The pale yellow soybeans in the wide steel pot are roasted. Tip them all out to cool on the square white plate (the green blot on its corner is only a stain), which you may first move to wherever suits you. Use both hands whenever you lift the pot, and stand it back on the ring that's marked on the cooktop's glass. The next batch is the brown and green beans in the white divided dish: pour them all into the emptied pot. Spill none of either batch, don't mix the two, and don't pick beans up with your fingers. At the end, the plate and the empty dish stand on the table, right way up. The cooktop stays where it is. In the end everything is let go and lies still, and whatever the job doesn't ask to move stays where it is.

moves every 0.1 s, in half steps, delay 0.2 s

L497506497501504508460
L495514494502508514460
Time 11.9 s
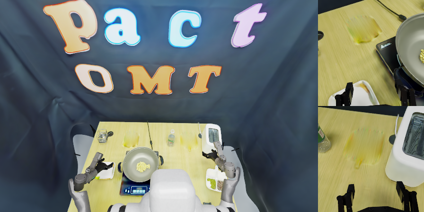C546 R598774392479560577597501525072e593764269 L409776370533558574592498461073e418752249

L494522487501512522464
L491528484502514528483
L491530484503516530493
L490530483503516530500
L490532483503516531500
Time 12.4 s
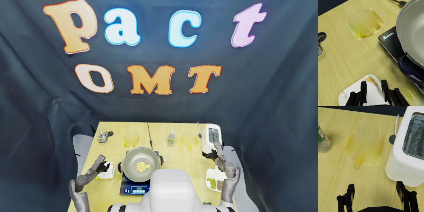C546 R598774392479560577597501525072e593764269 L407780368529562573587516453025e417750246

L492532482503518531500
L492532482503518531500
L489534481503516531500
L491536480503516530500
L493536479503516530500
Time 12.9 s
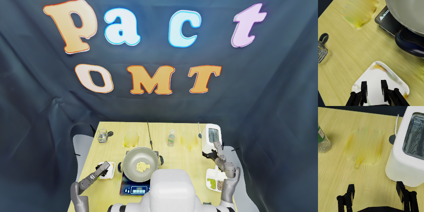C546 R598774392479560577597501525072e593764269 L403787364520566572570542442025e416745240

L490538478503516530500
L490540478503518530500
L487542477503516530500
L487542475503516530500
L488546473503516530500
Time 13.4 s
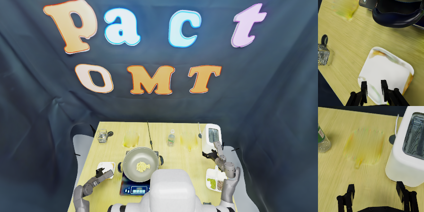C546 R598774392479560577597501525072e593764269 L399796360512568572545561435025e416741235

L485548472501516530500
L494532481499508516500
L495526485501508511500
L491526484503510516500
L491532480500508515500
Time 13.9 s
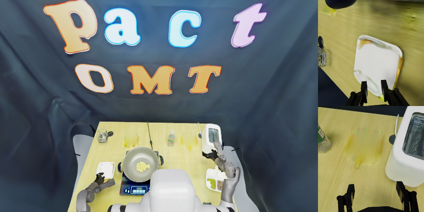C546 R598774392479560577597501525072e593764269 L396805355504568573521571433025e417738232

L496524486501506511500
L497520488500504509500
L498516490499504507500
L498514490500504504500
L499512492500504504500
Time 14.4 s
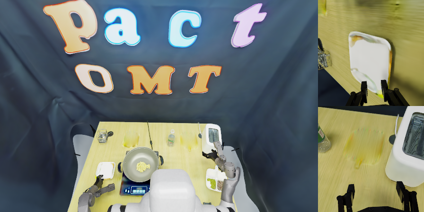C546 R598774392479560577597501525072e593764269 L394810353500567574508574433025e417738231

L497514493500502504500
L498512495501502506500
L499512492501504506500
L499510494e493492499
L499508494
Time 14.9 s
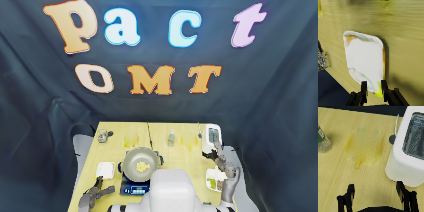C546 R598774392479560577597501525072e593764269 L393812351499566575502575434025e417737230

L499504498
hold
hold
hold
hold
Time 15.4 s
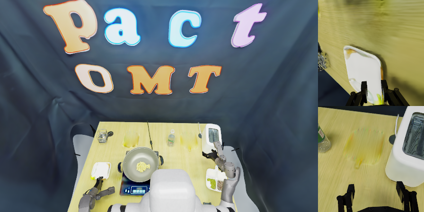C546 R598774392479560577597501525072e593764269 L393813351499567575501575433025e416736230

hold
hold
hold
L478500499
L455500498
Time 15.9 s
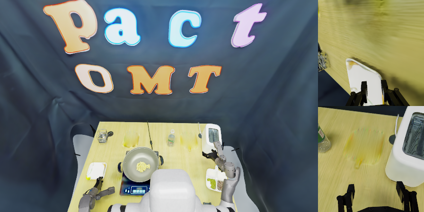C546 R598774392479560577597501525072e593764269 L393813351499567575501575433025e416736230

L445500499
L452502500
L461502500
L468500502
L481500502
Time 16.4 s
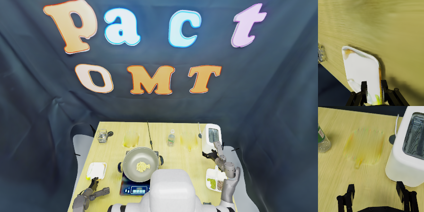C546 R598774392479560577597501525072e593764269 L383814350499567574501574433025e413736233

L486500502
L486500502
L486500502
L487498501
L488498503
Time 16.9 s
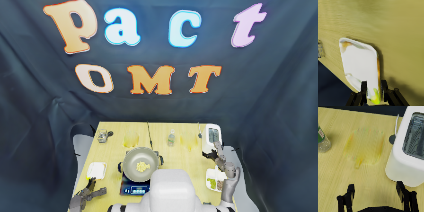C546 R598774392479560577597501525072e593764269 L378815350499567574501574433025e411736235

L488500503
L490500502
L492500501
L495498502
L499498503
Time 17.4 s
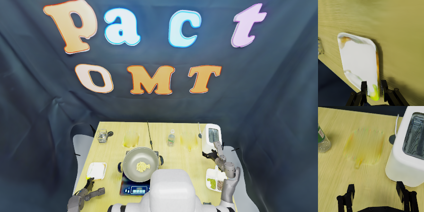C546 R598774392479560577597501525072e593764269 L375816350499567574501574433025e410736236

hold
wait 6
L499502503
L499506503498500501500
L501510502
L499512503
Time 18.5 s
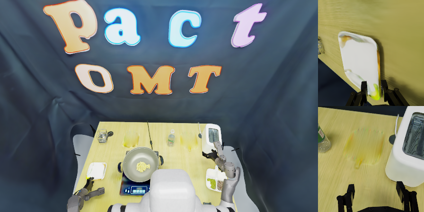C546 R598774392479560577597501525072e593764269 L375815350499567575501575433025e410736236

L499512503
L500510504
L500510504
L499508503
L499508503
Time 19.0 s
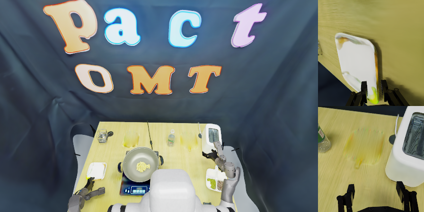C546 R598774392479560577597501525072e593764269 L375818351499567574501574433025e410737238

L499508503
L501508502
L500508500
L500508500
L499508498
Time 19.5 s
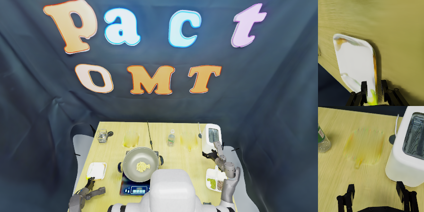C546 R598774392479560577597501525072e593764269 L375819352499567574501574433025e410738239

L498510496
L500510496
L500500500500500500500
hold
hold
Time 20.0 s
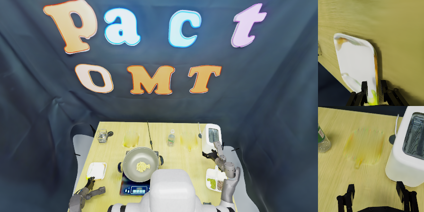C546 R598774392479560577597501525072e593764269 L374820353499566575501575434024e410738240

hold
L500500504
L500500509
L500500513
L501502511
L501500511
L499500512
L498500510
L499500503
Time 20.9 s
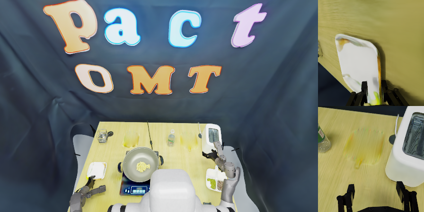C546 R598774392479560577597501525072e593764269 L375819355499566575501575434024e409739241

L500502500
hold
hold
L498502501500500500477
L498500501500500500477
L501498502500500500488
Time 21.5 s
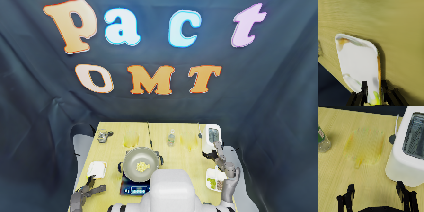C546 R598774392479560577597501525072e593764269 L374820356499566575501575434018e409739242

hold
hold
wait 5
L501484502
L502468504
L508456514
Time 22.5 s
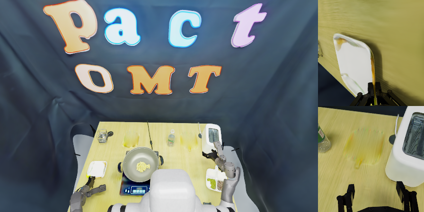C546 R598774392479560577597501525072e593764269 L375820356499567575501575433004e409739242

L516452521
L527442534501504502498
L531436539501508502498
L534436542502508499498
L531444539500506500498
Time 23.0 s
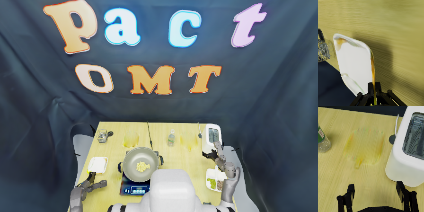C546 R598774392479560577597501525072e593764269 L379807361500567574500574433004e408737241

L517468523
L505486511
hold
hold
L517478519502504499498
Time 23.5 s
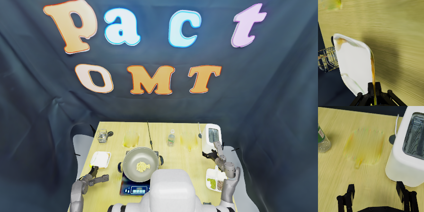C546 R598774392479560577597501525072e593764269 L384798367503567574498574433004e405735243

L535456534500508500498
L556436551503512501498
L568432557503514501498
L569446550503514501498
L563460542503514501498
L560468534500512500498
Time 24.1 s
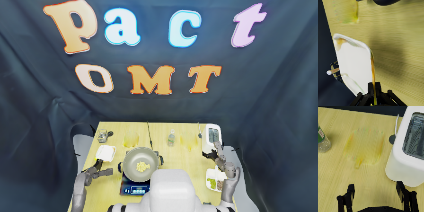C546 R598774392479560577597501525072e593764269 L395787377509567574493575434004e402734248

L539476522500508500498
L542480520500508500498
L556480523500510500498
L570474528502512499498
L543484518500508500498
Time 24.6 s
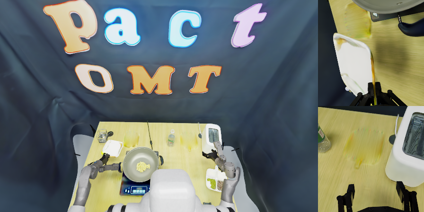C546 R598774392479560577597501525072e593764269 L408780384515567573487575435004e398733254

L546486514500508500498
L558484517500508500498
L574480521500512500498
L548486513500508500498
L549488511500508500498
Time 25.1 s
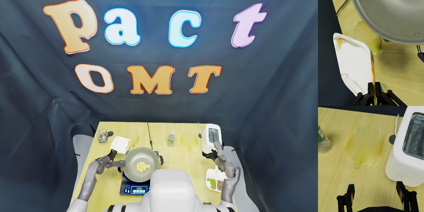C546 R598774392479560577597501525072e593764269 L420776389520567572483575436004e395732260

L562490511500508500498
L576486512502512499498
L550490508500508500498
L549492506501506502498
L562490507501508502498
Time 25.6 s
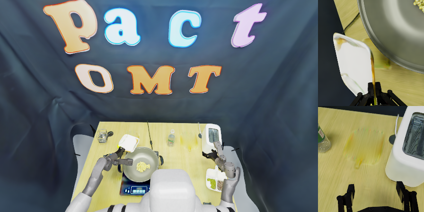C546 R598774392479560577597501525072e593764269 L436773392526567570478575437004e393731269

L578490506500512500498
L551490505502508499498
L552492503501506497498
L564494501500506500498
L580492501502510499498
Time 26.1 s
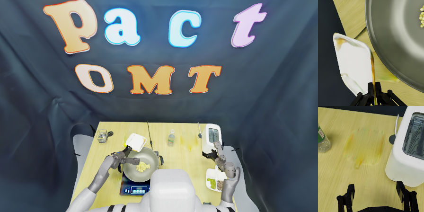C546 R598774392479560577597501525072e593764269 L449771393529567568473574439004e394733276

L554492502501508497498
L553494500501506497498
L565496499500506500498
L581496494500510500498
L554494497502508499498
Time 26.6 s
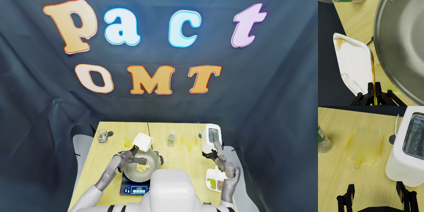C546 R598774392479560577597501525072e593764269 L464770393533567567470574440004e399739282

L553496496501506497498
L565500492500506500498
L580498488499510498498
L554496493501506497498
L551500492502506499498
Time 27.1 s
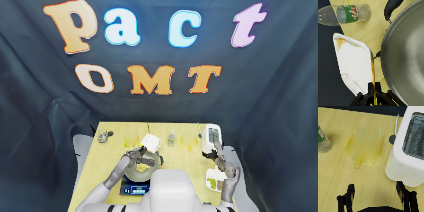C546 R598774392479560577597501525072e593764269 L478770392536567565467574442004e404745289

L565504488500506500498e522512529
L580504483499508498498e527512534
L552500489502506499498
L551506486500506500498
L561510483500506500498
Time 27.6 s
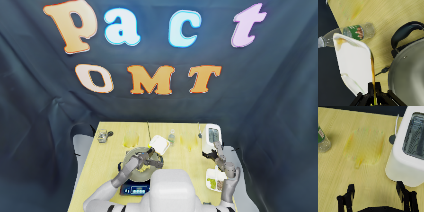C546 R598774392479560577597501525072e593764269 L493770390540567563465574443004e410749296

L575512477499508498498
L548510485
L547514483500506500498e515504518
L556520479e521506521
L571522472500506500498
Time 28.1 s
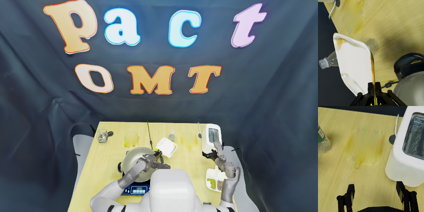C546 R598774392479560577597501525072e593764269 L507772386543567561462575445004e417753299

L548514480499506498498
L541520479500506500498
L549530473
L562540463499506498498
L541528475497506499498
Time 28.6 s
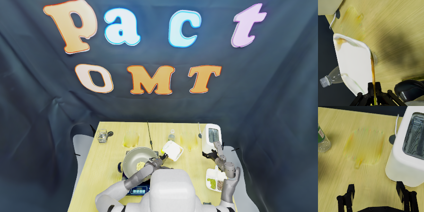C546 R598774392479560577597501525072e593764269 L520778381544566560460575447004e423756303

L530534473
L534544469500504500498
L544558458
L529538471
L522542472
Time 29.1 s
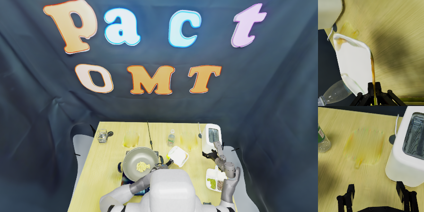C546 R598774392479560577597501525072e593764269 L530787374547566559458575449004e428760300

L520554471500502500498
L521570460
L514544472
L510546474
L508554474502502499498
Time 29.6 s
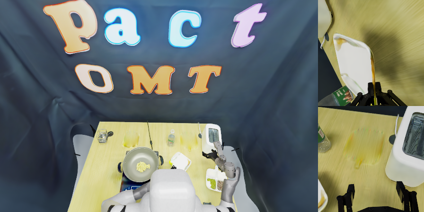C546 R598774392479560577597501525072e593764269 L535798368547566558458575449004e431762296

L506564469
L503538479
L501530484
L502528486
L501534484
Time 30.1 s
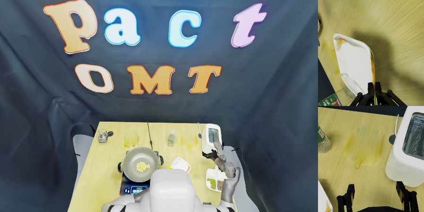C546 R598774392479560577597501525072e593764269 L536810362548566558457575449004e431764291

L502526486
L504520489
L505516491
L503514492
L505512491
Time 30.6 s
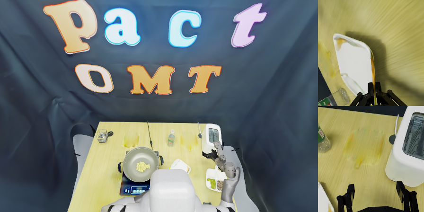C546 R598774392479560577597501525072e593764269 L535816361548566558457575449004e431764289

L506512493
L506512493
L504512494
L504510494
L506506495
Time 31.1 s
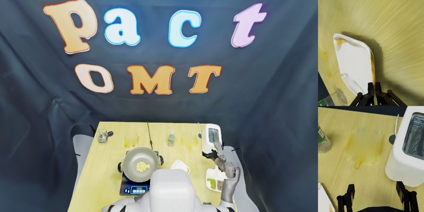C546 R598774392479560577597501525072e593764269 L535818360548566558457575449004e432765288

L506502495
L506500495
L505500496
L505500496
L505500496
L503500497
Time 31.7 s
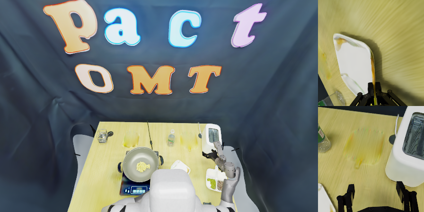C546 R598774392479560577597501525072e593764269 L535819360548566558457575449004e432765288

hold
hold
hold
R498500501502500499473 L497498499500500500538
R496500502502498499473 L496496495500500500538
R491500500504498498483 L491490491500500500528
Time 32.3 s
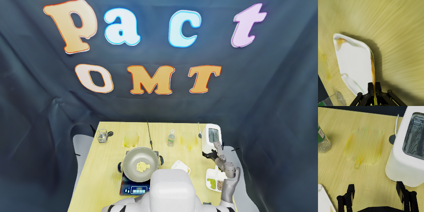C546 R598774392479560577597501525067e593764268 L536819359548566557457575449008e432765288

R489500501505496498500 L486490484498500501509
R478502501509494496500 L476478480
R472502502513494494500 L472464478499500498500
R465504501516492493500 L471448494502498490500
R464502499517490490500 L469440510503496483500
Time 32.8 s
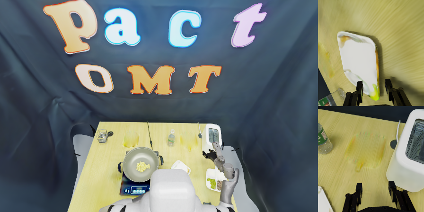C546 R595774392478556580596497528046e591764266 L533814356549566557457575450039e428763286

R466504498514490492500 L473442517504496485500
R466504498515490493500 L471444518505496487500
R463504497516492493500 L471440522508496483500
R463506495516492493500 L467438524507494481500
R474504496511494495500 L476462515504496489500
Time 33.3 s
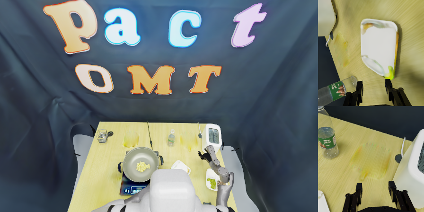C546 R587773393475545586592484535046e586764260 L527799359556556561469582452039e418758283

R476506496510494493500 L474462516506496489500
R470504496516490491500 L468450521506494484500
R462508493516490493500 L460444527509494485500
R475510494509494496500 L473464517507496490500
R473510493509494496500e513492481 L468468517508494490500e485486476
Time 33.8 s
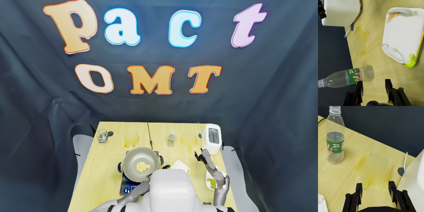C546 R580773392472535589588473538046e583764255 L521787363560545566482588456039e412754279

R469504494516492491500e517490479 L462458522510492484500e480482472
R463510491516488491500 L452454529510490484500
R475510494511492495500 L466472518507494490500
R477510493510494493500 L462476517510492493500
R470506492514492492500 L448468521513490490500
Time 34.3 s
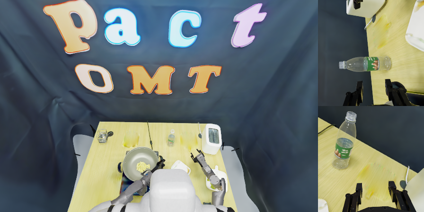C546 R572774391467524591583462540046e584762250 L511775370561530573498593464039e406749274

R463508491516490493500 L441466525515488489500
R475508494511494495500 L459480516508492494500
R475510494509494496500e514496496 L456490514509492496500
R470506492515490493500e516496497 L439482517515490493500
R464512488516488491500 L429486517515488495500
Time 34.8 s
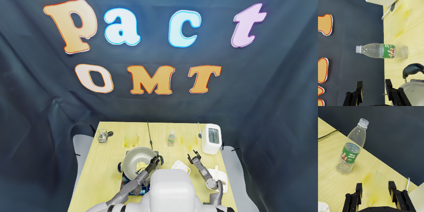C546 R565775390463515592578452540046e584762249 L501767375557515581509597475039e402744270

R477510493510494493500 L452494511510490498500e494488481
R475508494510492493500 L451500507509490500500e495488480
R470506492516490493500 L435494508513490499500
R465510492516490493500 L425496508513488500500
R478508495511492495500 L450500505507492501500
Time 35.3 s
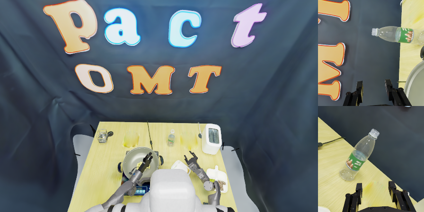C546 R558776388456506590571441539046e585761249 L486762378550502587515598489039e399739266

R476506496511492495500 L450504501508494503500
R471506494516490491500 L434500499512492503500
R465508492516488491500 L423506500512490503500
R478506495511492495500 L450506501508492503500
R478506495511492495500 L448508497506494504500
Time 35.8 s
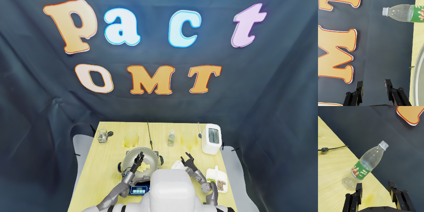C546 R551778386449498586563431536046e586762251 L471760378543491590515599502039e395733263

R471508494515490493500 L434502495509492505500
R465510492516488493500 L424508493510492507500e493478484
R478506495511492495500 L452508496507496506500e498490486
R479506497511492495500 L447510494504494505500
R471508494515490493500 L436506490509494505500
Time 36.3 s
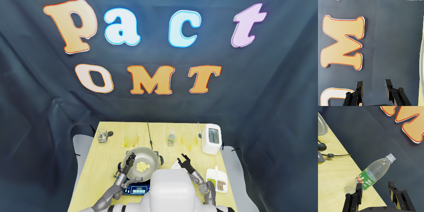C546 R544780384442491581556423532046e586763254 L456760377538484591512599512039e393728261

R466512493516488493500 L426512488508494507500
R476506496511492495500 L450512492504496505500
R477506497509492496500 L450514492504498505500
R469508494515488493500 L437514487506498504500
R466512493515486493500 L427520485505496506500
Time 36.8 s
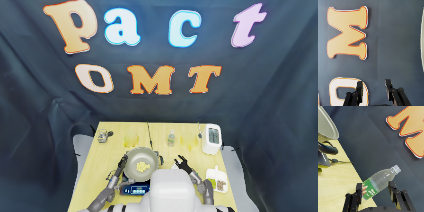C546 R538782382435486574548417527046e586764259 L442761374535479591509598519039e392724259

R479506497510490498500e518500525 L452516491
R477508497509490496500e521500528 L453520488500500504500
R472514495514486492500 L443524482502502504500
R466514493516486493500 L432532481502502504500e510516484
R479510498509492496500 L455524488e511520482
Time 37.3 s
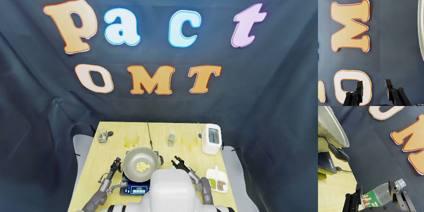C546 R531784381426482565541411522046e588765265 L428765370536476590506597524039e391722259

R479510497508490494500e524496533 L459532488498500501500
R472514495514486492500e529494544 L464546479495506498500
R467520495515482489500 L458558475492508497500
R478512499508490494500 L472538486495504498500e517530490
R480510500509490496500 L494542492491504495500e521536488
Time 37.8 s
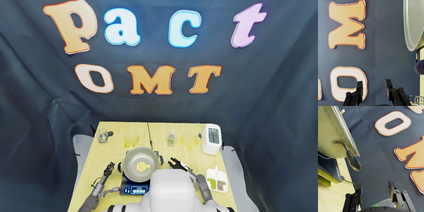C546 R524788379419480555533407515046e591765274 L418774365540477589508597521039e394726257

R475516498510488493500 L508548488490508492500
R477514502510488493500e513492547 L509552487490508492500
R480510500509490496500e515490542 L509540491490506493500
R488510499505492496500 L505522498495504498500
R491506500503494497500 L508516499497504497500e516520491
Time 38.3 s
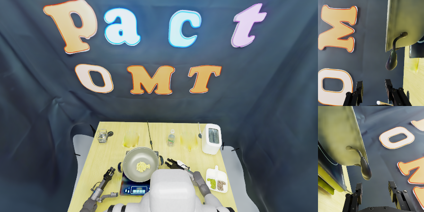C546 R518791379413480545527404509046e592764283 L418786361545482587515598512039e398734256

R493506499505496496500 L510518498496502495500e520522486
R491506500505496496500 L506516499496500495500
R492506501504496498500 L506514499495502498500
R494504501 L507512501
R494504501502496499500 L507510501497502499500
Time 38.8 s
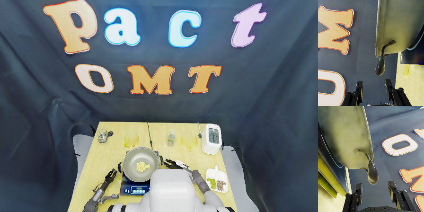C546 R516792379410481540523403507046e593763287 L421790360547484587519598508039e400737255

R493504499e505494515 L506510499e514514492
R494502501502496499500 L504510500497502499500e515516489
R495504498 L500508500497500497500
R498502501 L500508500
R497502499 L500506500
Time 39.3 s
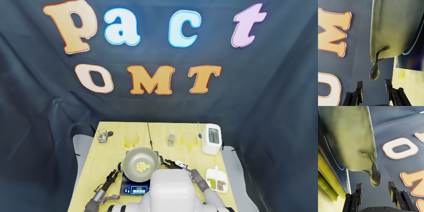C546 R514793379409481537522403505046e593762291 L423793359549485586520598505039e402740254

hold
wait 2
R497500503 L502500505500500500507
R496498506502500499500 L504498509500500500507
R495496509 L505498511500500500505
R496496506 L504496509
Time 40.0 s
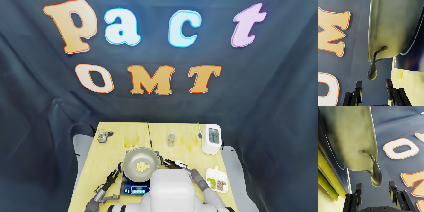C546 R514794379409481537522403505046e593762292 L423794360549486586521598504043e403740254

R494496505 L506496508
R494498505 L506496508e510510493
R493494508 L505496511e512510492
R494496507 L501494511
R494496505 L504494509
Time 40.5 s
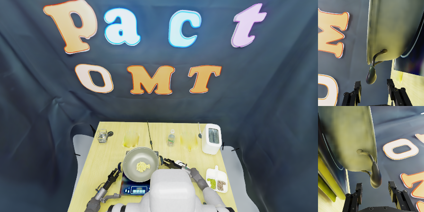C546 R513793380409481537522402504046e593762293 L425794361550486586520598504046e404741254

R493498503 L505494511
R491498504 L505494511
R494498505 L504494509
R494498505 L504496509
R492498506 L503496512
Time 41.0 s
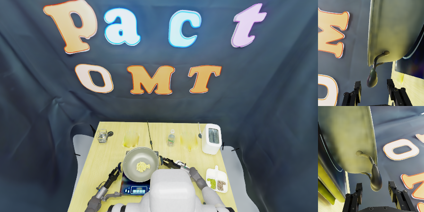C546 R511792381409481536522402504046e591762294 L426793364549486586521598504046e405743255

R492496506e504496509 L503496512
R494496505e506496508 L504496509
R494502501 L506496508e509508496
R493500503 L507496510e509508496
R491498504 L503494512
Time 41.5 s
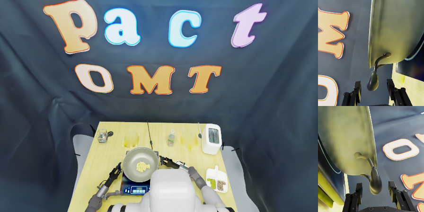C546 R509792382409481537522403504046e591762295 L427793366549486586521598504046e405743255

R493498503 L501494508
L502496504
hold
hold
hold
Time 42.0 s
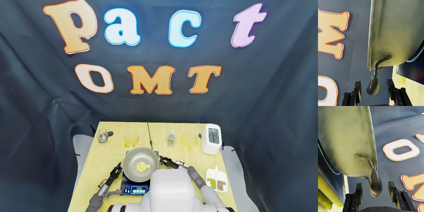C546 R508791383409481537522402504046e591762296 L428792367549486586521598504046e406745255

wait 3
R500500500500500500460 L498498501500500500460
R500500500500500500460 L498500501500500500460
R500500500500500500467 L500500500500500500467
R501502497500500500481 L499504498498500501482
R499502498500500500481 L499504498498500501482
R500500500500500500481 L499502498498500501482
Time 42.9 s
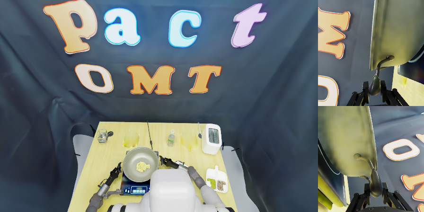C546 R508791383409481537522402504019e590762296 L428792368549485586521598505019e406745255

hold
hold
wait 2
R506482493497502499490 L504484498497502499490
R509462487497504497490 L507466497497504497490
R526448471490508498490 L523456496491510495490
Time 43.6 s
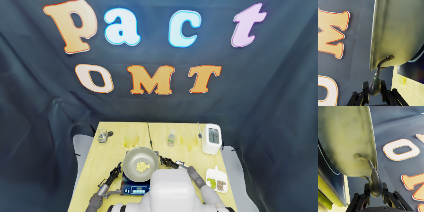C546 R508791383409481537522403504019e590762296 L428792367549486586521598504019e406744255

R539448460483512497490 L533458496483512492490
R533462465488508497490 L529470496486510493490
R536464468488508497490 L535476495486510493490
R549462467480512496490 L547476496481512491490
R549464467482510495490 L546476494483512492490
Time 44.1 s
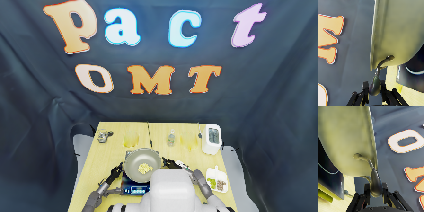C546 R514783376411492545517403516019e600761276 L433785366555496584524596489019e400734251

R551468468482508495490 L550480495481510493490
R558470469479510497490 L557482496477510493490
R553472471481510498490 L553482496481510493490
R554476473480508496490 L555486495481510493490
R562478472478508495490 L563490493478508495490
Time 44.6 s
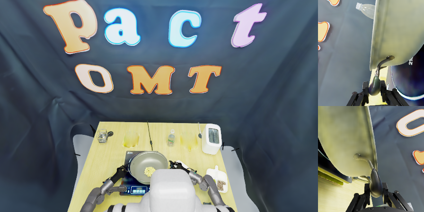C546 R527778368416506554515407534019e611753261 L445783365562509578528590467019e394725252

R559478475482508495490 L559488495480508496490
R559484475480508496490 L558492493480508496490
R565486473479508497490 L565494492478508495490e494494516
R564488475480508496490 L563494493480508494490e496500515
R564488477479508497490 L564494495480508496490
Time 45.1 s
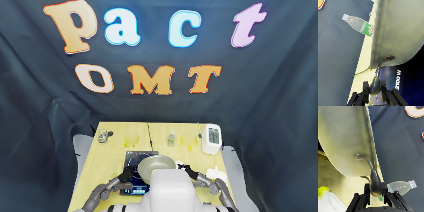C546 R541774361420520557515416552019e623739252 L460783362568522569528580447019e391719257

R568490476477508497490 L568496495479508497490
R566494476479508497490 L566498494479508498490
R566496476480508496490 L566500494481508498490
R569498477479508497490 L568500495479506498490
R570498479479508497490 L568498495479506497490
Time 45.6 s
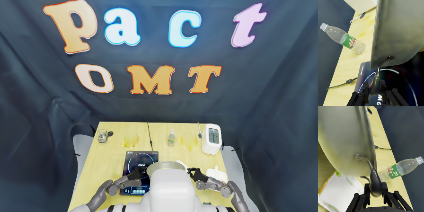C546 R557773354425534556518429568019e630723245 L477784359574535558525566429020e390721261

R570498479479508498490 L568498495480506496490
R568502480479508498490 L566498496483506497490
R561502483482508499490 L559496499486504498490
R548500489488506499490 L545494502488504499490
R540500491490504498490 L537494503490502498490
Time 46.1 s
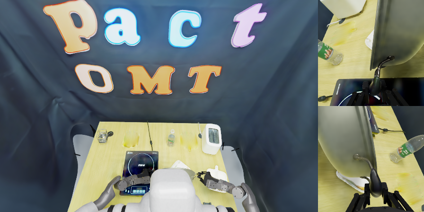C546 R573774347428546552522444580019e630714239 L494788355577545544520549415020e394732265

R534500493491504500490 L532494503493502499490e520532506
R531502495493504499490 L526494504495500498490
R525502497495504498490 L520494504497500497490
R521500497e492508493 L518494505
R519500498497502499490e492512493 L515494504499500498490
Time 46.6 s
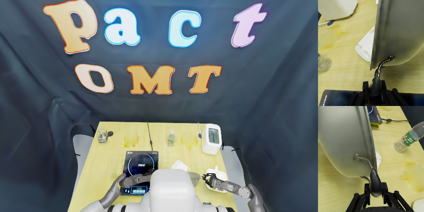C546 R581775344430551550524451584019e630711237 L502789353578549538517541410020e399739267

R516498501497502499490 L511494506497500499490
R515496504497502499490 L510492507
R514496502 L511494506499500498490
R515498500498502501490 L511496506
R512498501 L509494505500500500490
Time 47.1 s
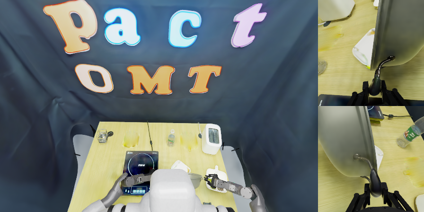C546 R584775343431553548525455586019e629712236 L505789352579550535517538409020e400742269

R506498504 L503494507
R504496505 L501494508
R504496505 L501494506
R504496505 L501494506
R504496505 L501494506
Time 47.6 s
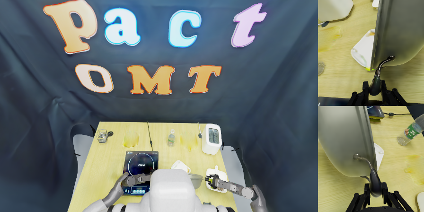C546 R586776342431553548526456586019e629712236 L506789352579551534516537409020e401743269

R502496505 L499494507
R502496505 L499494507
R502496505 L500494504
R503498503 L500496504
Re496508495 L499498503
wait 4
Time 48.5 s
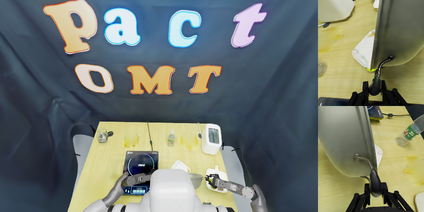C546 R586775343430553548525455586019e629713237 L507789353579550535516538409020e401743270

R502502514487502500490 L501502511487500501490
R504502527476502500490 L500504520476500500490
R505498540470500501490 L501502530470500501490
R505498544465500501490 L501504530466500502490
R504502547467500500490 L502504534469500503490
R505504544467500500490 L502508534469500503490
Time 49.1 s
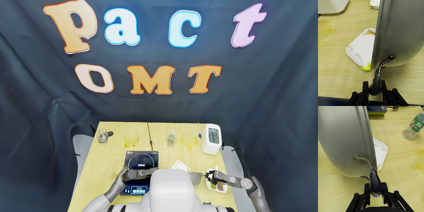C546 R586775348430561538527473592019e635709247 L507789356579556524516519403020e404747277

R504506538471500500490 L501508530472500502490
R504508533478498499490 L499508527477500502490
R504508523482498499490 L500506520483500501490
R504504518484498499490 L499502516486500502490
R502504514487498500490 L499500512487500501490
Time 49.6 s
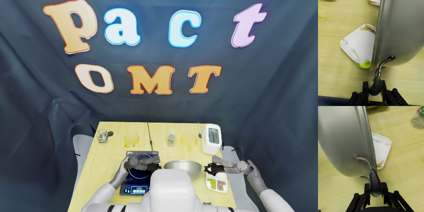C546 R587776359430567523528497596019e642699270 L507791363578562509516495401020e410751291

R502506514487500500490 L500500513489500501490
R502506510487500500490 L499502512487500501490
R503506512487500500490 L499502512487500501490
R503506512487498500490 L501502511487500501490
R503508512487498500490 L501502511487500501490
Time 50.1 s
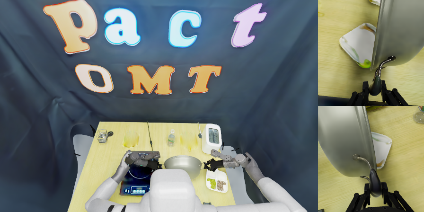C546 R587776363429569516528507596019e642693282 L507791365578563503516485402020e413751297

R502508510487500500490 L499502512487500501490
R502508510487500500490 L499502512487500501490e499482531
R503504512487498500490 L499500512489500501490e495478533
R501500513487498500490 L499496512489500501490
R502502505493500499490 L499498507494500501490
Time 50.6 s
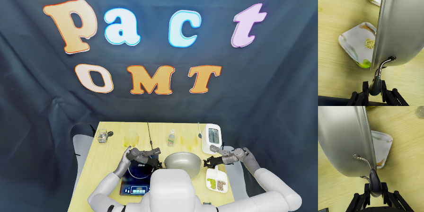C546 R588776368429570507528518594019e639688294 L508791368577563495516473405020e415749304

R502502504493500499490 L499498507494500501490
R502502504491500500490 L500498504492502501490e497482523
R501500508491498500490 L499496507492500501490e494478525
L497498503
R501502502495500498490 L497500503496500500490
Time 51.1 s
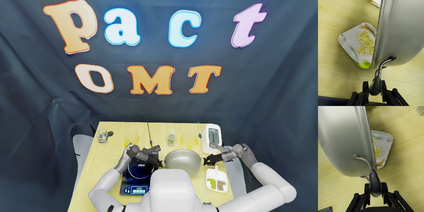C546 R588775370429570502528525593019e637686301 L508790370577563491516466407020e415746309

R501502502493500499490 L499500503494502501490
R502500505491500500490 L498498505492500501490
R502502504494500501490 L500498504494500501490e495482518
Le492484512
R500502496
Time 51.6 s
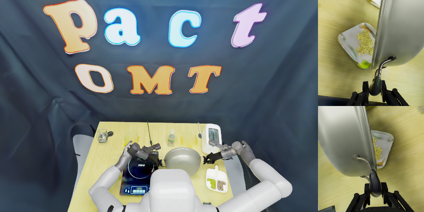C546 R588775372429570499528530591019e635686305 L508789372577562488516462409020e415744312

R500502496
R500502496
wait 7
R499478498504500498490 L496478502504500500490
R497456497506498499490 L494456501509500500490
R488460499522500499490 L488464503522498499490
R484480494532500498490 L484484503532498498490
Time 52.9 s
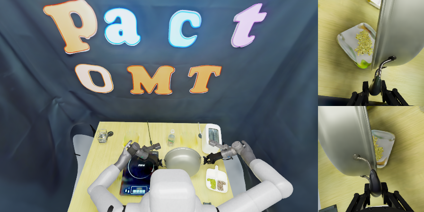C546 R588773371429570498527530592019e636686303 L507787371577563487516463409020e413742312

R478488486535500499490 L480498496534498498490
R474486487538500500490 L477498497537498499490
R473486488538500502490 L474496496537498499490
R471486489538498500490 L472496497535498499490
R471486489538500500490 L472498497535498499490
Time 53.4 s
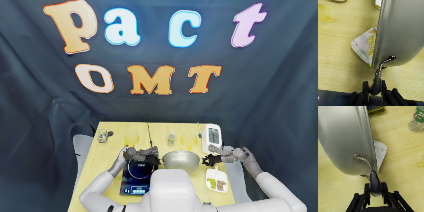C546 R583769368430570518526501597019e641691284 L503782372578562508516491402020e405740302

R470486492540500501490 L471496498537498499490
R468486493540498501490 L468496497537496499490
R465486492538498502490 L467496495535496499490
R465488490538500502490 L465498496536498501490
R463492491537500503490 L463498497536498501490
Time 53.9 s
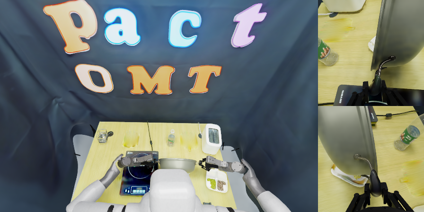C546 R576768365431560539523467592019e641703266 L496780373579554529518525405020e396735289

R461494491537500503490 L461498496533496500490
R461494491536500501490 L460498494533496500490
R458496490536498501490 L458498495535496499490
R457498493537498503490 L454496497535496499490
R454498495537498503490 L451496498533496500490
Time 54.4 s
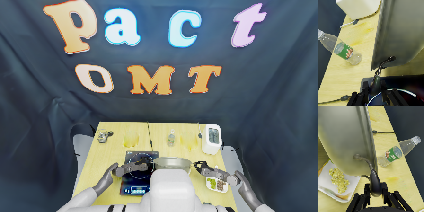C546 R567767363430546555522440577019e638709255 L488778373578542546520553418020e390725279

R453498497537498503490e489538496 L449496499533496500490
R448500502537498503490e485552500 L445498501535496499490
R445500505537498503490 L442498502536496501490e499496483
R441500510537498505490 L436498505536494501490
R438500513537498505490 L432496505535494499490
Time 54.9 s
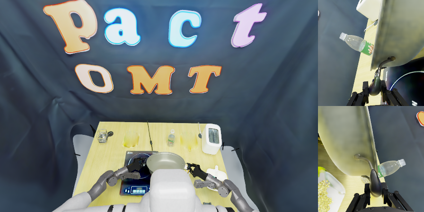C546 R554768361428523565519416551019e635719253 L474775373577522560521580444020e388717275

R434502519536498506490 L428498506532494498490
R433502522534498507490 L427500509530494499490
R454498519522500505490 L449502508520494500490
R455500523520498504490 L450504510517494499490
R444504526524498504490 L439504510522494499490
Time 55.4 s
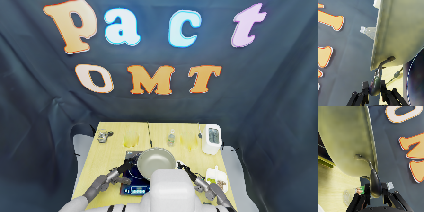C546 R538771363425502566519405524019e624739255 L457774374575503566521593471020e389721272

R436508529525498506490 L431508514522494499490
R440508532520498506490 L432510515519494498490e523552494
R441510535518496505490 L435514516517494499490e526554499
R442512537518496505490 L436516518515492500490
R466502527511498504490 L460508514508494499490
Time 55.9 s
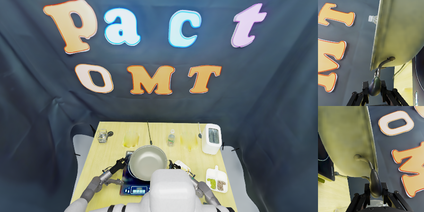C546 R522776368423489563519402507019e611753262 L442777377573492568521597489020e393730271

R470510527506498504490 L464518512505494498490
R465522529506498504490 L461528511506496499490
R464524532506498504490 L458530515506494499490
R483506521505500502490 L478512510504496498490
R493506519503500503490 L487514506
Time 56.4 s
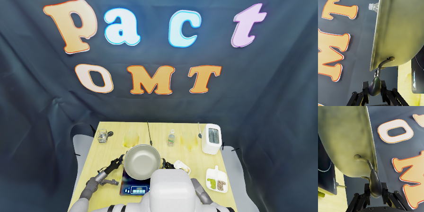C546 R511783373421484559520402501019e602760271 L430783379570488570520598497020e397738273

R495514518 L489520505501496497490
R493514519503498503490 L489524505
R496506515 L493514503
R501504513 L496512502
R502504510 L498512501
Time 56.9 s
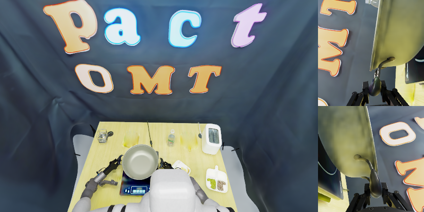C546 R508789376419483556521402500019e597763277 L427788381568487572520598498020e400743277

R504502509 L501510502
R504498509 L501506502
R504498509 L500506500
R506500508 L500508500
R505504506 L502512499
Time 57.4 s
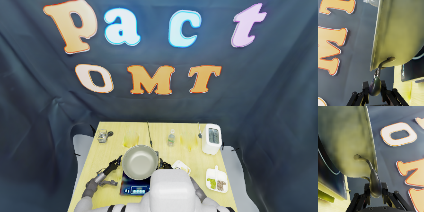C546 R507791377419483556521402500019e595763279 L426791381568487572520598498020e402745279

R507508506 L502512499
R507506506 L504510498
R506506504 L503508497
R508504503 L503508497
R508504503 L503508497
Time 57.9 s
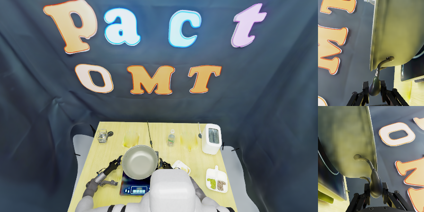C546 R507791377419481556523403499019e594763280 L426792381568486572521598499019e403746281

R506504504 L503506497
R506504504 L503506497
R508504503 L503508497
R506504504 L505506496
R503502501499500498517 L502504499500500500528
R500500500500500500517 L498502501500500500528
R517504488502500499514 L490502493500500500523
R531504477 L486500484502500499506
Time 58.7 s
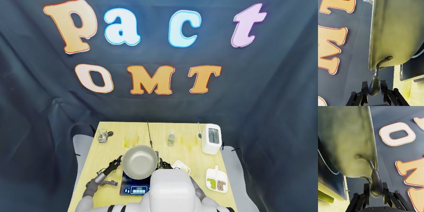C546 R507792378419481556522402499027e595763280 L425792381568486572521598499032e403746281

R549500478493506503500 L475504474497498499500
R557490485486512508500 L467506467
R562482491479516512500 L455496474490494502500
R564476500474520514500 L446492487485490507500
R565472499474522514500 L455484492487494506500
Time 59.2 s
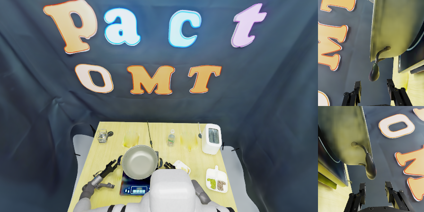C546 R518792374424483562525403505035e600761273 L418793377566488574520598497046e401744279

R568476495474522514500 L465486496488494503500
R541484494484512509500 L484492499494496501500
R541486494484510509500 L501498497
R560484497477516513500 L505500498
R547488496485512507500 L505498498
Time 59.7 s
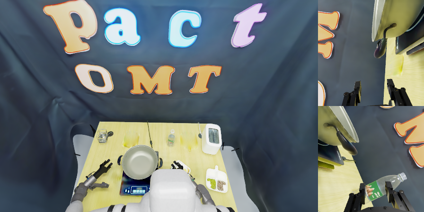C546 R532788374436490577538410520035e606756259 L409790376561498579517598489046e396736273

R545490493484512509500 L506498499
R563488493478516514500 L504498500
R547490492484510509500
R547494492484510507500
R564494491477516513500
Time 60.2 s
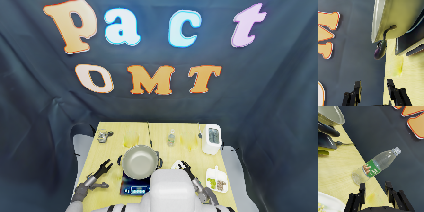C546 R546786373447499585550419531035e610750251 L409790376562498579517598489046e396736273

R549494491484512509500
R548496489483510510500
R563500489476514515500
R549498491484510509500
R546500490484510509500
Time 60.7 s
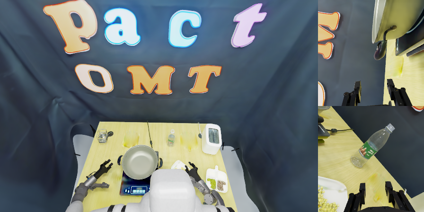C546 R560786371457511590562432538035e615743245 L409790376562498579517598489046e396736273

R561504490477514513500
R549502491484510507500
R547502492484512509500
R561508490476516515500
R547504492484510509500
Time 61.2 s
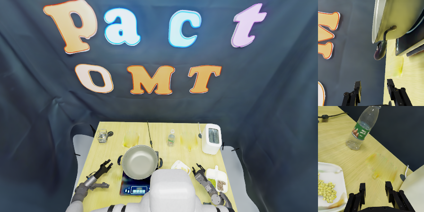C546 R574787369465523591573445541035e619736240 L409790376562498579517598489046e396736273

R544506491484510509500e499486483
R559512489476516515500e497484479
R548504494484512509500
R545506493486512508500
R557514490477516513500
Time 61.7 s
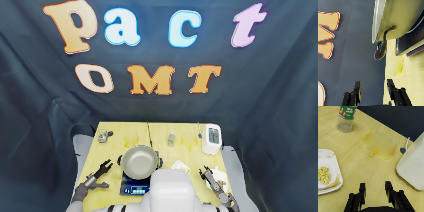C546 R588791366473536589583462541035e620731236 L409790376562498579517598489046e396736273

R543508493484512507500
R543506493484512509500
R554516489478516514500
R544508495485512507500
R544510495484512509500
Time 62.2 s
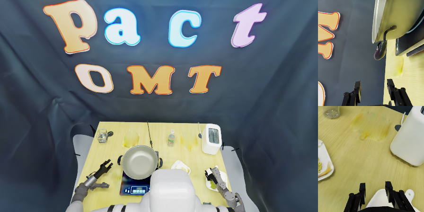C546 R598794364478548585590477536035e620728234 L409790376562498579517598489046e396736273

R557518490476518515500
R570520490474522514500e497508503
R567518492475522513500e499512507
R566514494476524515500
R563514493474522516500
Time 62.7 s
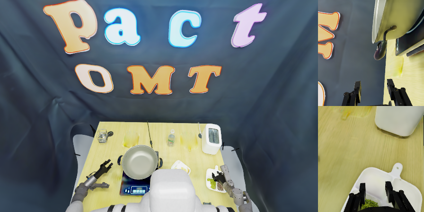C546 R612800360484563576597494525035e621727235 L409790376562498579517598489046e396736273

R562512496475522513500
R560512497477522513500
R536502501488514508500
R532500503488512508500
R535506499483516512500
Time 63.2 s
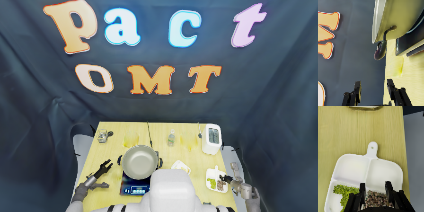C546 R628806357488578561599513503035e624730241 L409790376562498579517598489046e396736273

R539502504486514508500e504514524
R530500504490512507500
R524498504490512507500
R520500504492510506500
R516498506494508505500e517486519
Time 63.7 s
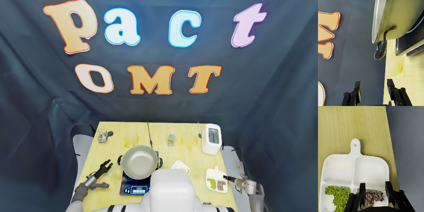C546 R635807356488584552597520490035e625732245 L409790376562498579517598489046e396736273

R512500501495506504500e519480513
R513502499495504502500
R510504498493504503500
R510500502493504503500
R510500502495506502500e517480514
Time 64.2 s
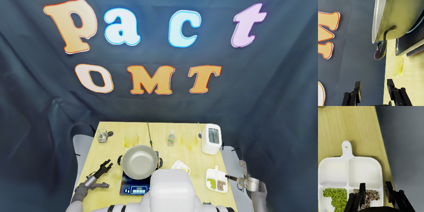C546 R639808355486587547595525481035e628730249 L409790376562498579517598489046e396736273

R508500503e520472511
R505502498
R501502497
hold
hold
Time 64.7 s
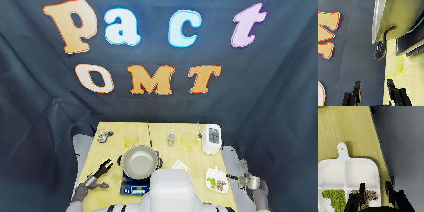C546 R641808356486589544594526477035e631727252 L409790376562498579517598489046e396736273

hold
R499520498499500503493
R499538498499500503493
R501530497498500501495
R499522503e508492512
R499522507e508490514
R501524502
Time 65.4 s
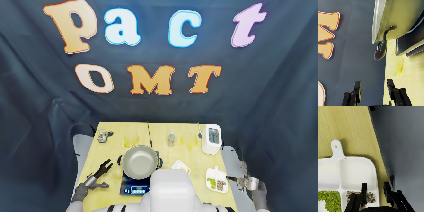C546 R641813355485589544594527477029e631727253 L409790376562498579517598489046e396736273

R501514502
R500508504
R499510507
R499512507
R498506505
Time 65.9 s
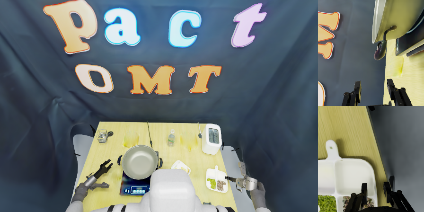C546 R641818356486589543594526477029e632727256 L409790376562498579517598489046e396736273

R497506503
R498510505
R497512503
R497506503
hold
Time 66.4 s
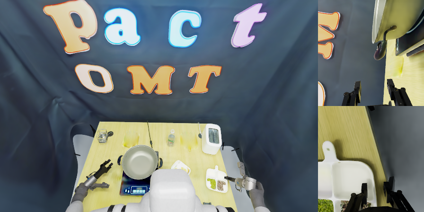C546 R641820357486589543594526477029e632728257 L409790376562498579517598489046e396736273

hold
hold
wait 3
R498500501500500500471
R498500501500500500471
R498500501500500500484
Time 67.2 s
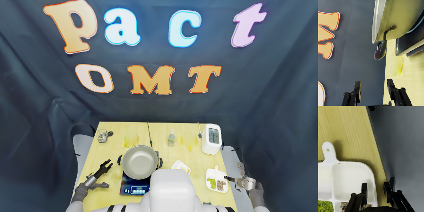C546 R640821357486589543594526477022e632728257 L409790376562498579517598489046e396736273

hold
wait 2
R494484501
R488466503
R471454513503496501497
R455452518
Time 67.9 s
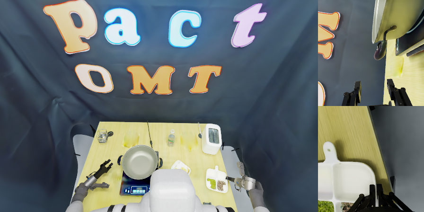C546 R639819357486589543594526477003e632728257 L409790376562498579517598489046e396736273

R437448522503494501497
R429442528503494501497e503496503
R431442532503494501497e509488511
R437448526501492497497
R464470517502494499497
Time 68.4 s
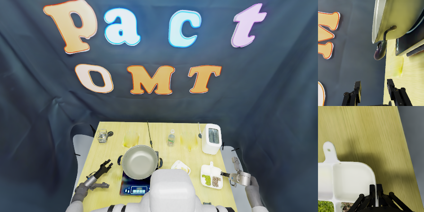C546 R626807361483589543594527480003e631728255 L409790376562498579517598489046e396736273

R486486508e504492505
Re505490502
hold
R500496504
R500496504
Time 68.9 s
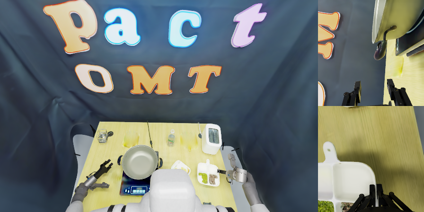C546 R620803363483589543595527483003e632727257 L409790376562498579517598489046e396736273

R499498503
R500500500
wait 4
R468478512500498500497
R435456525500494500497
R422452531503490501497e518480534
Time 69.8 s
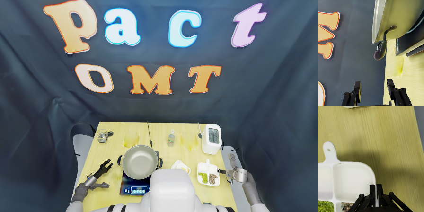C546 R619802364483589543595526483003e633727258 L409790376562498579517598489046e396736273

R434460528502492499497e526464537
R444466521500492496497
R456476515501494497497
R455474518502494499497e512478532
R446472522502494499497e514478540
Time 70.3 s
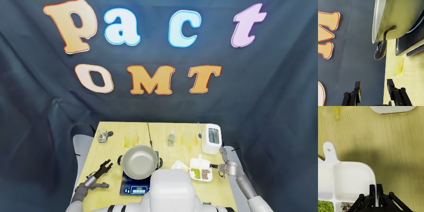C546 R603792370481589542596527488003e636724265 L409790376562498579517598489046e396736273

R440468527504492498497
R456476520502494499497
R453476522503494501497
R441476525502494499497
R429470528504492500497
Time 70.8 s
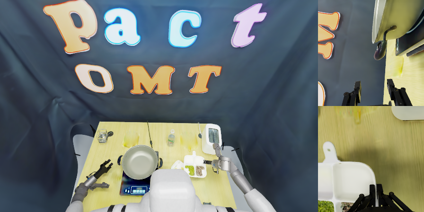C546 R591786375479588542596526493003e637723274 L409790376562498579517598489046e396736273

R449476523504494500497e492514536
R448480521503494501497e489514538
R443480524504492498497
R428476531504490500497
R448482521503494501497
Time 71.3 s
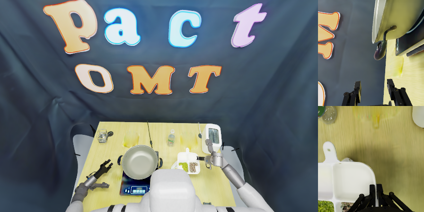C546 R578781380478588542597525497003e634728284 L409790376562498579517598489046e396736273

R449484523505494502497e488504541
R442486527504494500497e485502549
R429482528504492500497
R450486521504494500497
R450488521504494500497
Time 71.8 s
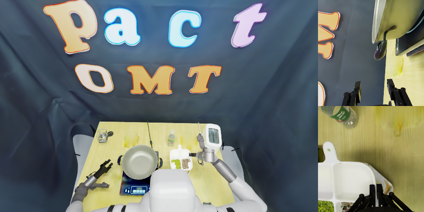C546 R563777386475587544597526504003e628733295 L409790376562498579517598489046e396736273

R442490527504494498497e478498552
R425486528504490500497e474494558
R450488521504492500497
R450492521504494500497
R441494525506494499497
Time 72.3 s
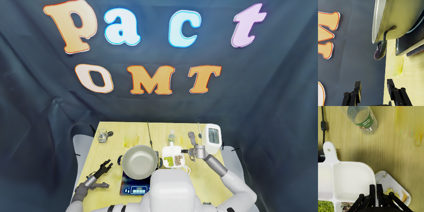C546 R550775391473585545596525510003e623735306 L409790376562498579517598489046e396736273

R426490525506492499497e466494551
R448492517504494500497e483482541
R449490519506494499497
R438494524508494499497
R425492523507492501497
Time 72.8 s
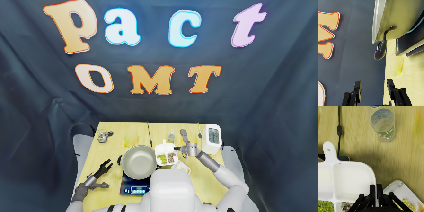C546 R535773397470583547596525516003e615735316 L409790376562498579517598489046e396736273

R448494517504494500497e473490532
R448492517504494500497e476486533
R439492521508494499497
R424490521509492500497
R444494512504494500497
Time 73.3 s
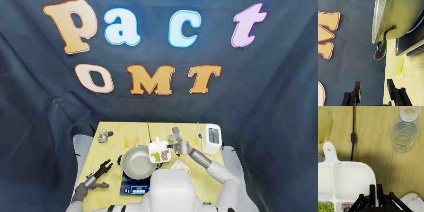C546 R521772402468581550595523522003e607735323 L409790376562498579517598489046e396736273

R448492515504494500497
R438492519509494500497
R425490519510492502497
R446494511504494500497e466490522
R449490512504496500497
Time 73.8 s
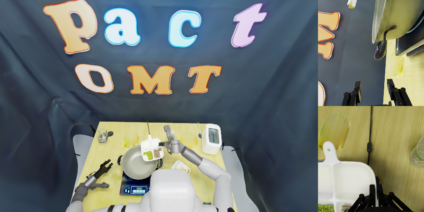C546 R507770406466577553593522528003e597735329 L409790376562498579517598489046e396736273

R436486518509496500497
R423486515510492502497
R446492511507494501497
R451482509516496501497
R442470507526496504497
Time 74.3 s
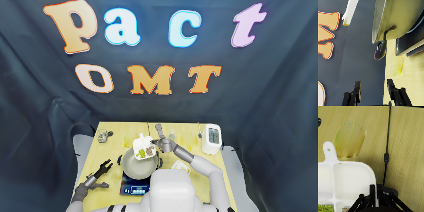C546 R491768410462573556591522534003e586734334 L409790376562498579517598489046e396736273

R457464487533494505497
R485464476537496505497
R501476469536498506497
R499480465536498508497e529534467
R500484462538498507497e525536464
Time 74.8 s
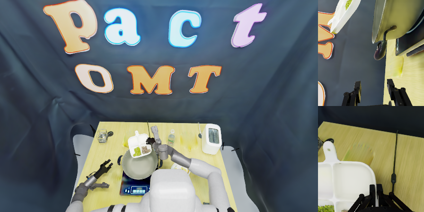C546 R483760410458553573590514541003e585736333 L409790376562498579517598489046e396736273

R501490460536498506497
R502494455536498506497
R502494455536498508497
R503502454536498506497
R505502454536500506497
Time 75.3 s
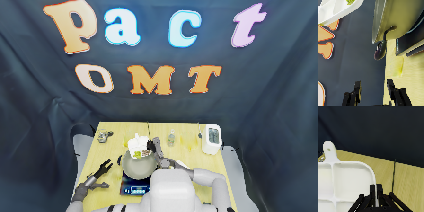C546 R484754402455521587589505545003e592743325 L409790376562498579517598489046e396736273

R506506455533500505497
R505508458533500505497e500528467
R507508462533502505497e497528469
R506512460528502505497
R503508459528500505497
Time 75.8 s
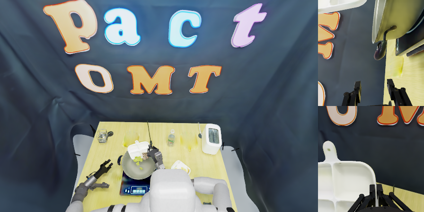C546 R486751393454490588589495545003e594747319 L409790376562498579517598489046e396736273

R504506461528500505497
R502506462528500505497
R502504462528500505497e482530464
R501506478516500501497e488528464
R504512485511502504497
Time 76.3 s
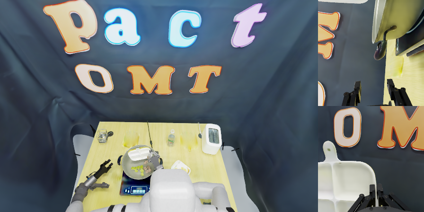C546 R488752382456461581590486542003e591752314 L409790376562498579517598489046e396736273

R502500479518500505497
R502504479517500503497
R500504487510500502497e489520470
R499504487507500501497e488522464
R504504489508502503497
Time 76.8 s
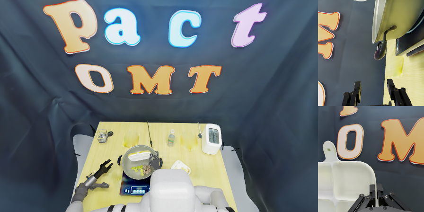C546 R489753377457448574590482540003e588757309 L409790376562498579517598489046e396736273

R501502488511502504497
R501500488511502504497
R500502487510500502497e482516471
R499502492507500501497e486518465
R503504501
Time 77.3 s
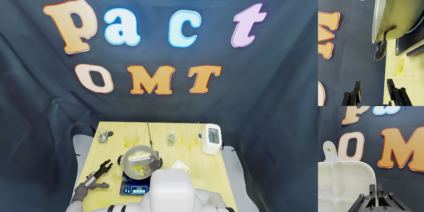C546 R489753374458442570591481538003e586759305 L409790376562498579517598489046e396736273

hold
R497496499
R497496499
hold
hold
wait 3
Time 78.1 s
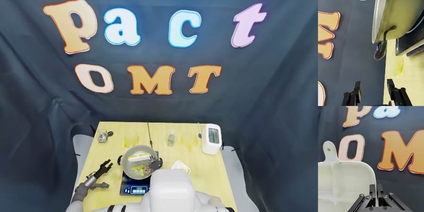C546 R489754373459440568591480537003e585761300 L409790376562498579517598489046e396736273

R526492508493500499497
R551486516486502498497
R570484519483504497497
R569484517483502497497e574482470
R567484516483502497497e569480468
R571488516481504498497
R572488513481502498497
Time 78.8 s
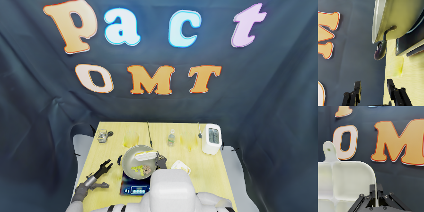C546 R502751377459450576591483538003e599758297 L409790376562498579517598489046e396736273

R572490513480502496497
R547492507489502496497
R546494503488502499497
R561500508481502498497
R574498508480502496497e560452468
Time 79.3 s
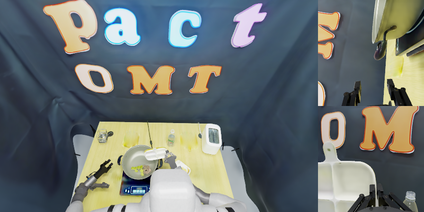C546 R517748381460462583591487538003e613751293 L409790376562498579517598489046e396736273

R548496504488502497497e539470474
R549502502486504498497
R561508503479502497497
R572506503478502495497
R547502501488502497497
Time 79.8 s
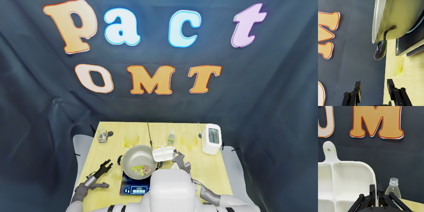C546 R533749383462479590592493538003e626740287 L409790376562498579517598489046e396736273

R545506497486502498497
R560516497477502497497
R572514498478502495497
R545508497488502497497
R543512493486502498497
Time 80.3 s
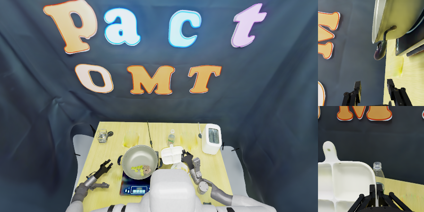C546 R547752383463495593593497537003e635726283 L409790376562498579517598489046e396736273

R558522491478502499497
R569524493477504497497
R540512495488502497497
R538516492486500498497
R551528488478502499497
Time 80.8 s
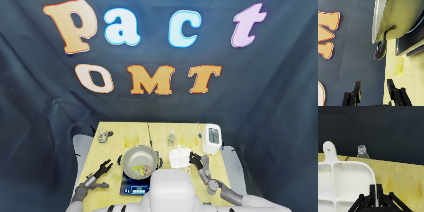C546 R562758382466513593594502534003e641709279 L409790376562498579517598489046e396736273

R567532487476504496497
R538518492486502498497
R537522490486502498497
R548536485478502499497
R563544484476504496497
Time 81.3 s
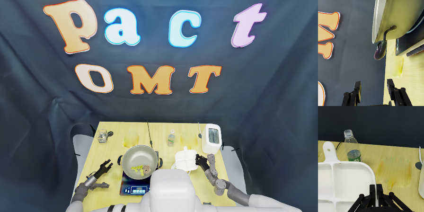C546 R573764379468528591595508531003e642697276 L409790376562498579517598489046e396736273

R542526490486502498497
R539530489486502498497
R549544482478504499497
R562552481474504496497
R541530488484502499497
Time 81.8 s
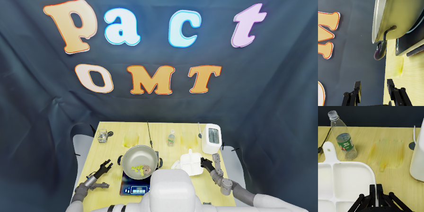C546 R584772376470543585595513527003e642689275 L409790376562498579517598489046e396736273

R539530489484504499497
R545544482478504499497
R556550483477504497497
R540530491486502498497e499490507
R538532492485504500497e500494509
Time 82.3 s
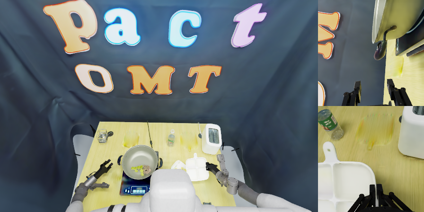C546 R595783372472559576596517522003e642685274 L409790376562498579517598489046e396736273

R543548483478504501497
R553556480476504500497
R533534490485502500497
R534534493485504500497
R539548489478504501497
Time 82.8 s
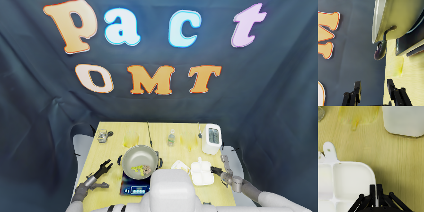C546 R605793368474570566597520516003e642686275 L409790376562498579517598489046e396736273

R550556488477506502497
R531532495486504502497
R532532498486504502497
R536542497481504502497
R543546498481504502497
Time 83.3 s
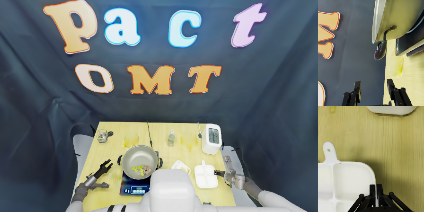C546 R614805365475581554597524509003e642692276 L409790376562498579517598489046e396736273

R523522503490502502497
R520516504492504501497
R519522502490504502497
R521522503492504501497
R517514503494502501497
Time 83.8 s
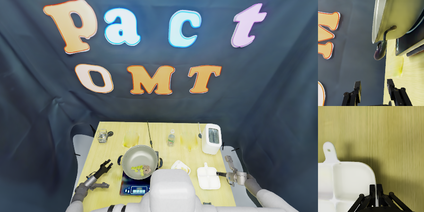C546 R621814364475587543597526503003e642700277 L409790376562498579517598489046e396736273

R511512504
R506512504
R504512500498502501497
R504510500
R504510500
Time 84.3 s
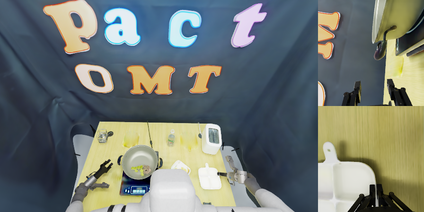C546 R624818365476588540597526501003e642705278 L409790376562498579517598489046e396736273

R504512498
R501512497
R501508497
hold
hold
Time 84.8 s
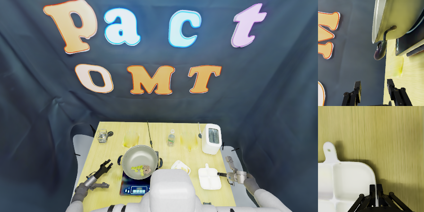C546 R625820365476588540597526500003e641708279 L409790376562498579517598489046e396736273

hold
hold
R501502497498500501525
R501502497498500501525
R499500498498500501519
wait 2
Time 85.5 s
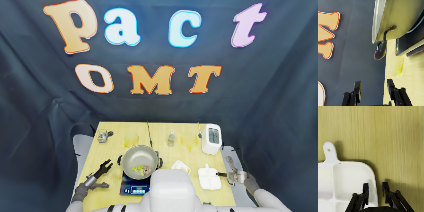C546 R625821365475588540596527500025e641708279 L409790376562498579517598489046e396736273

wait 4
R503486497
R506470493
R510452489
R509440487
R510430489
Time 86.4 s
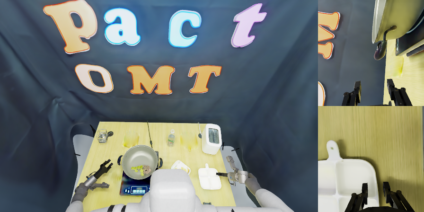C546 R625817364475589539596527500027e642704278 L409790376562498579517598489046e396736273

R510428489
R508436490
R507446492
R505470496
R504490498
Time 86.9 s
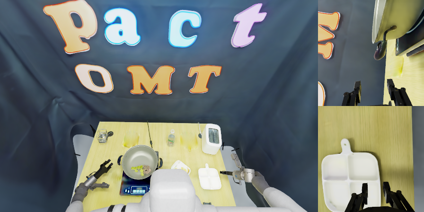C546 R627801361475589539596527500027e642689275 L409790376562498579517598489046e396736273

R499500498
hold
hold
hold
hold
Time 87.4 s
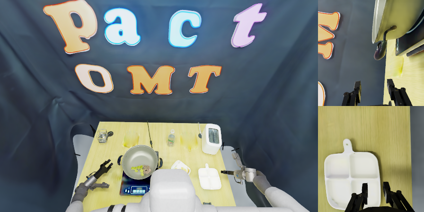C546 R628798361475589539596527500027e642685275 L409790376562498579517598489046e396736273

hold
hold
hold
hold
hold
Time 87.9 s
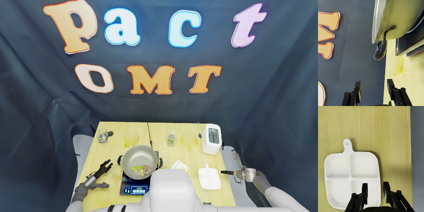C546 R628798361475589539596527500027e642685275 L409790376562498579517598489046e396736273

hold
hold
hold
hold
hold
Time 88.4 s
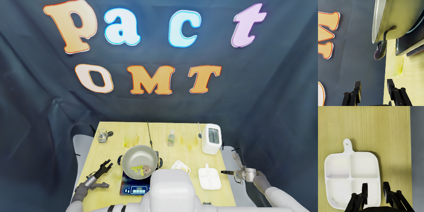C546 R628798361475589539596527500027e642685275 L409790376562498579517598489046e396736273

done
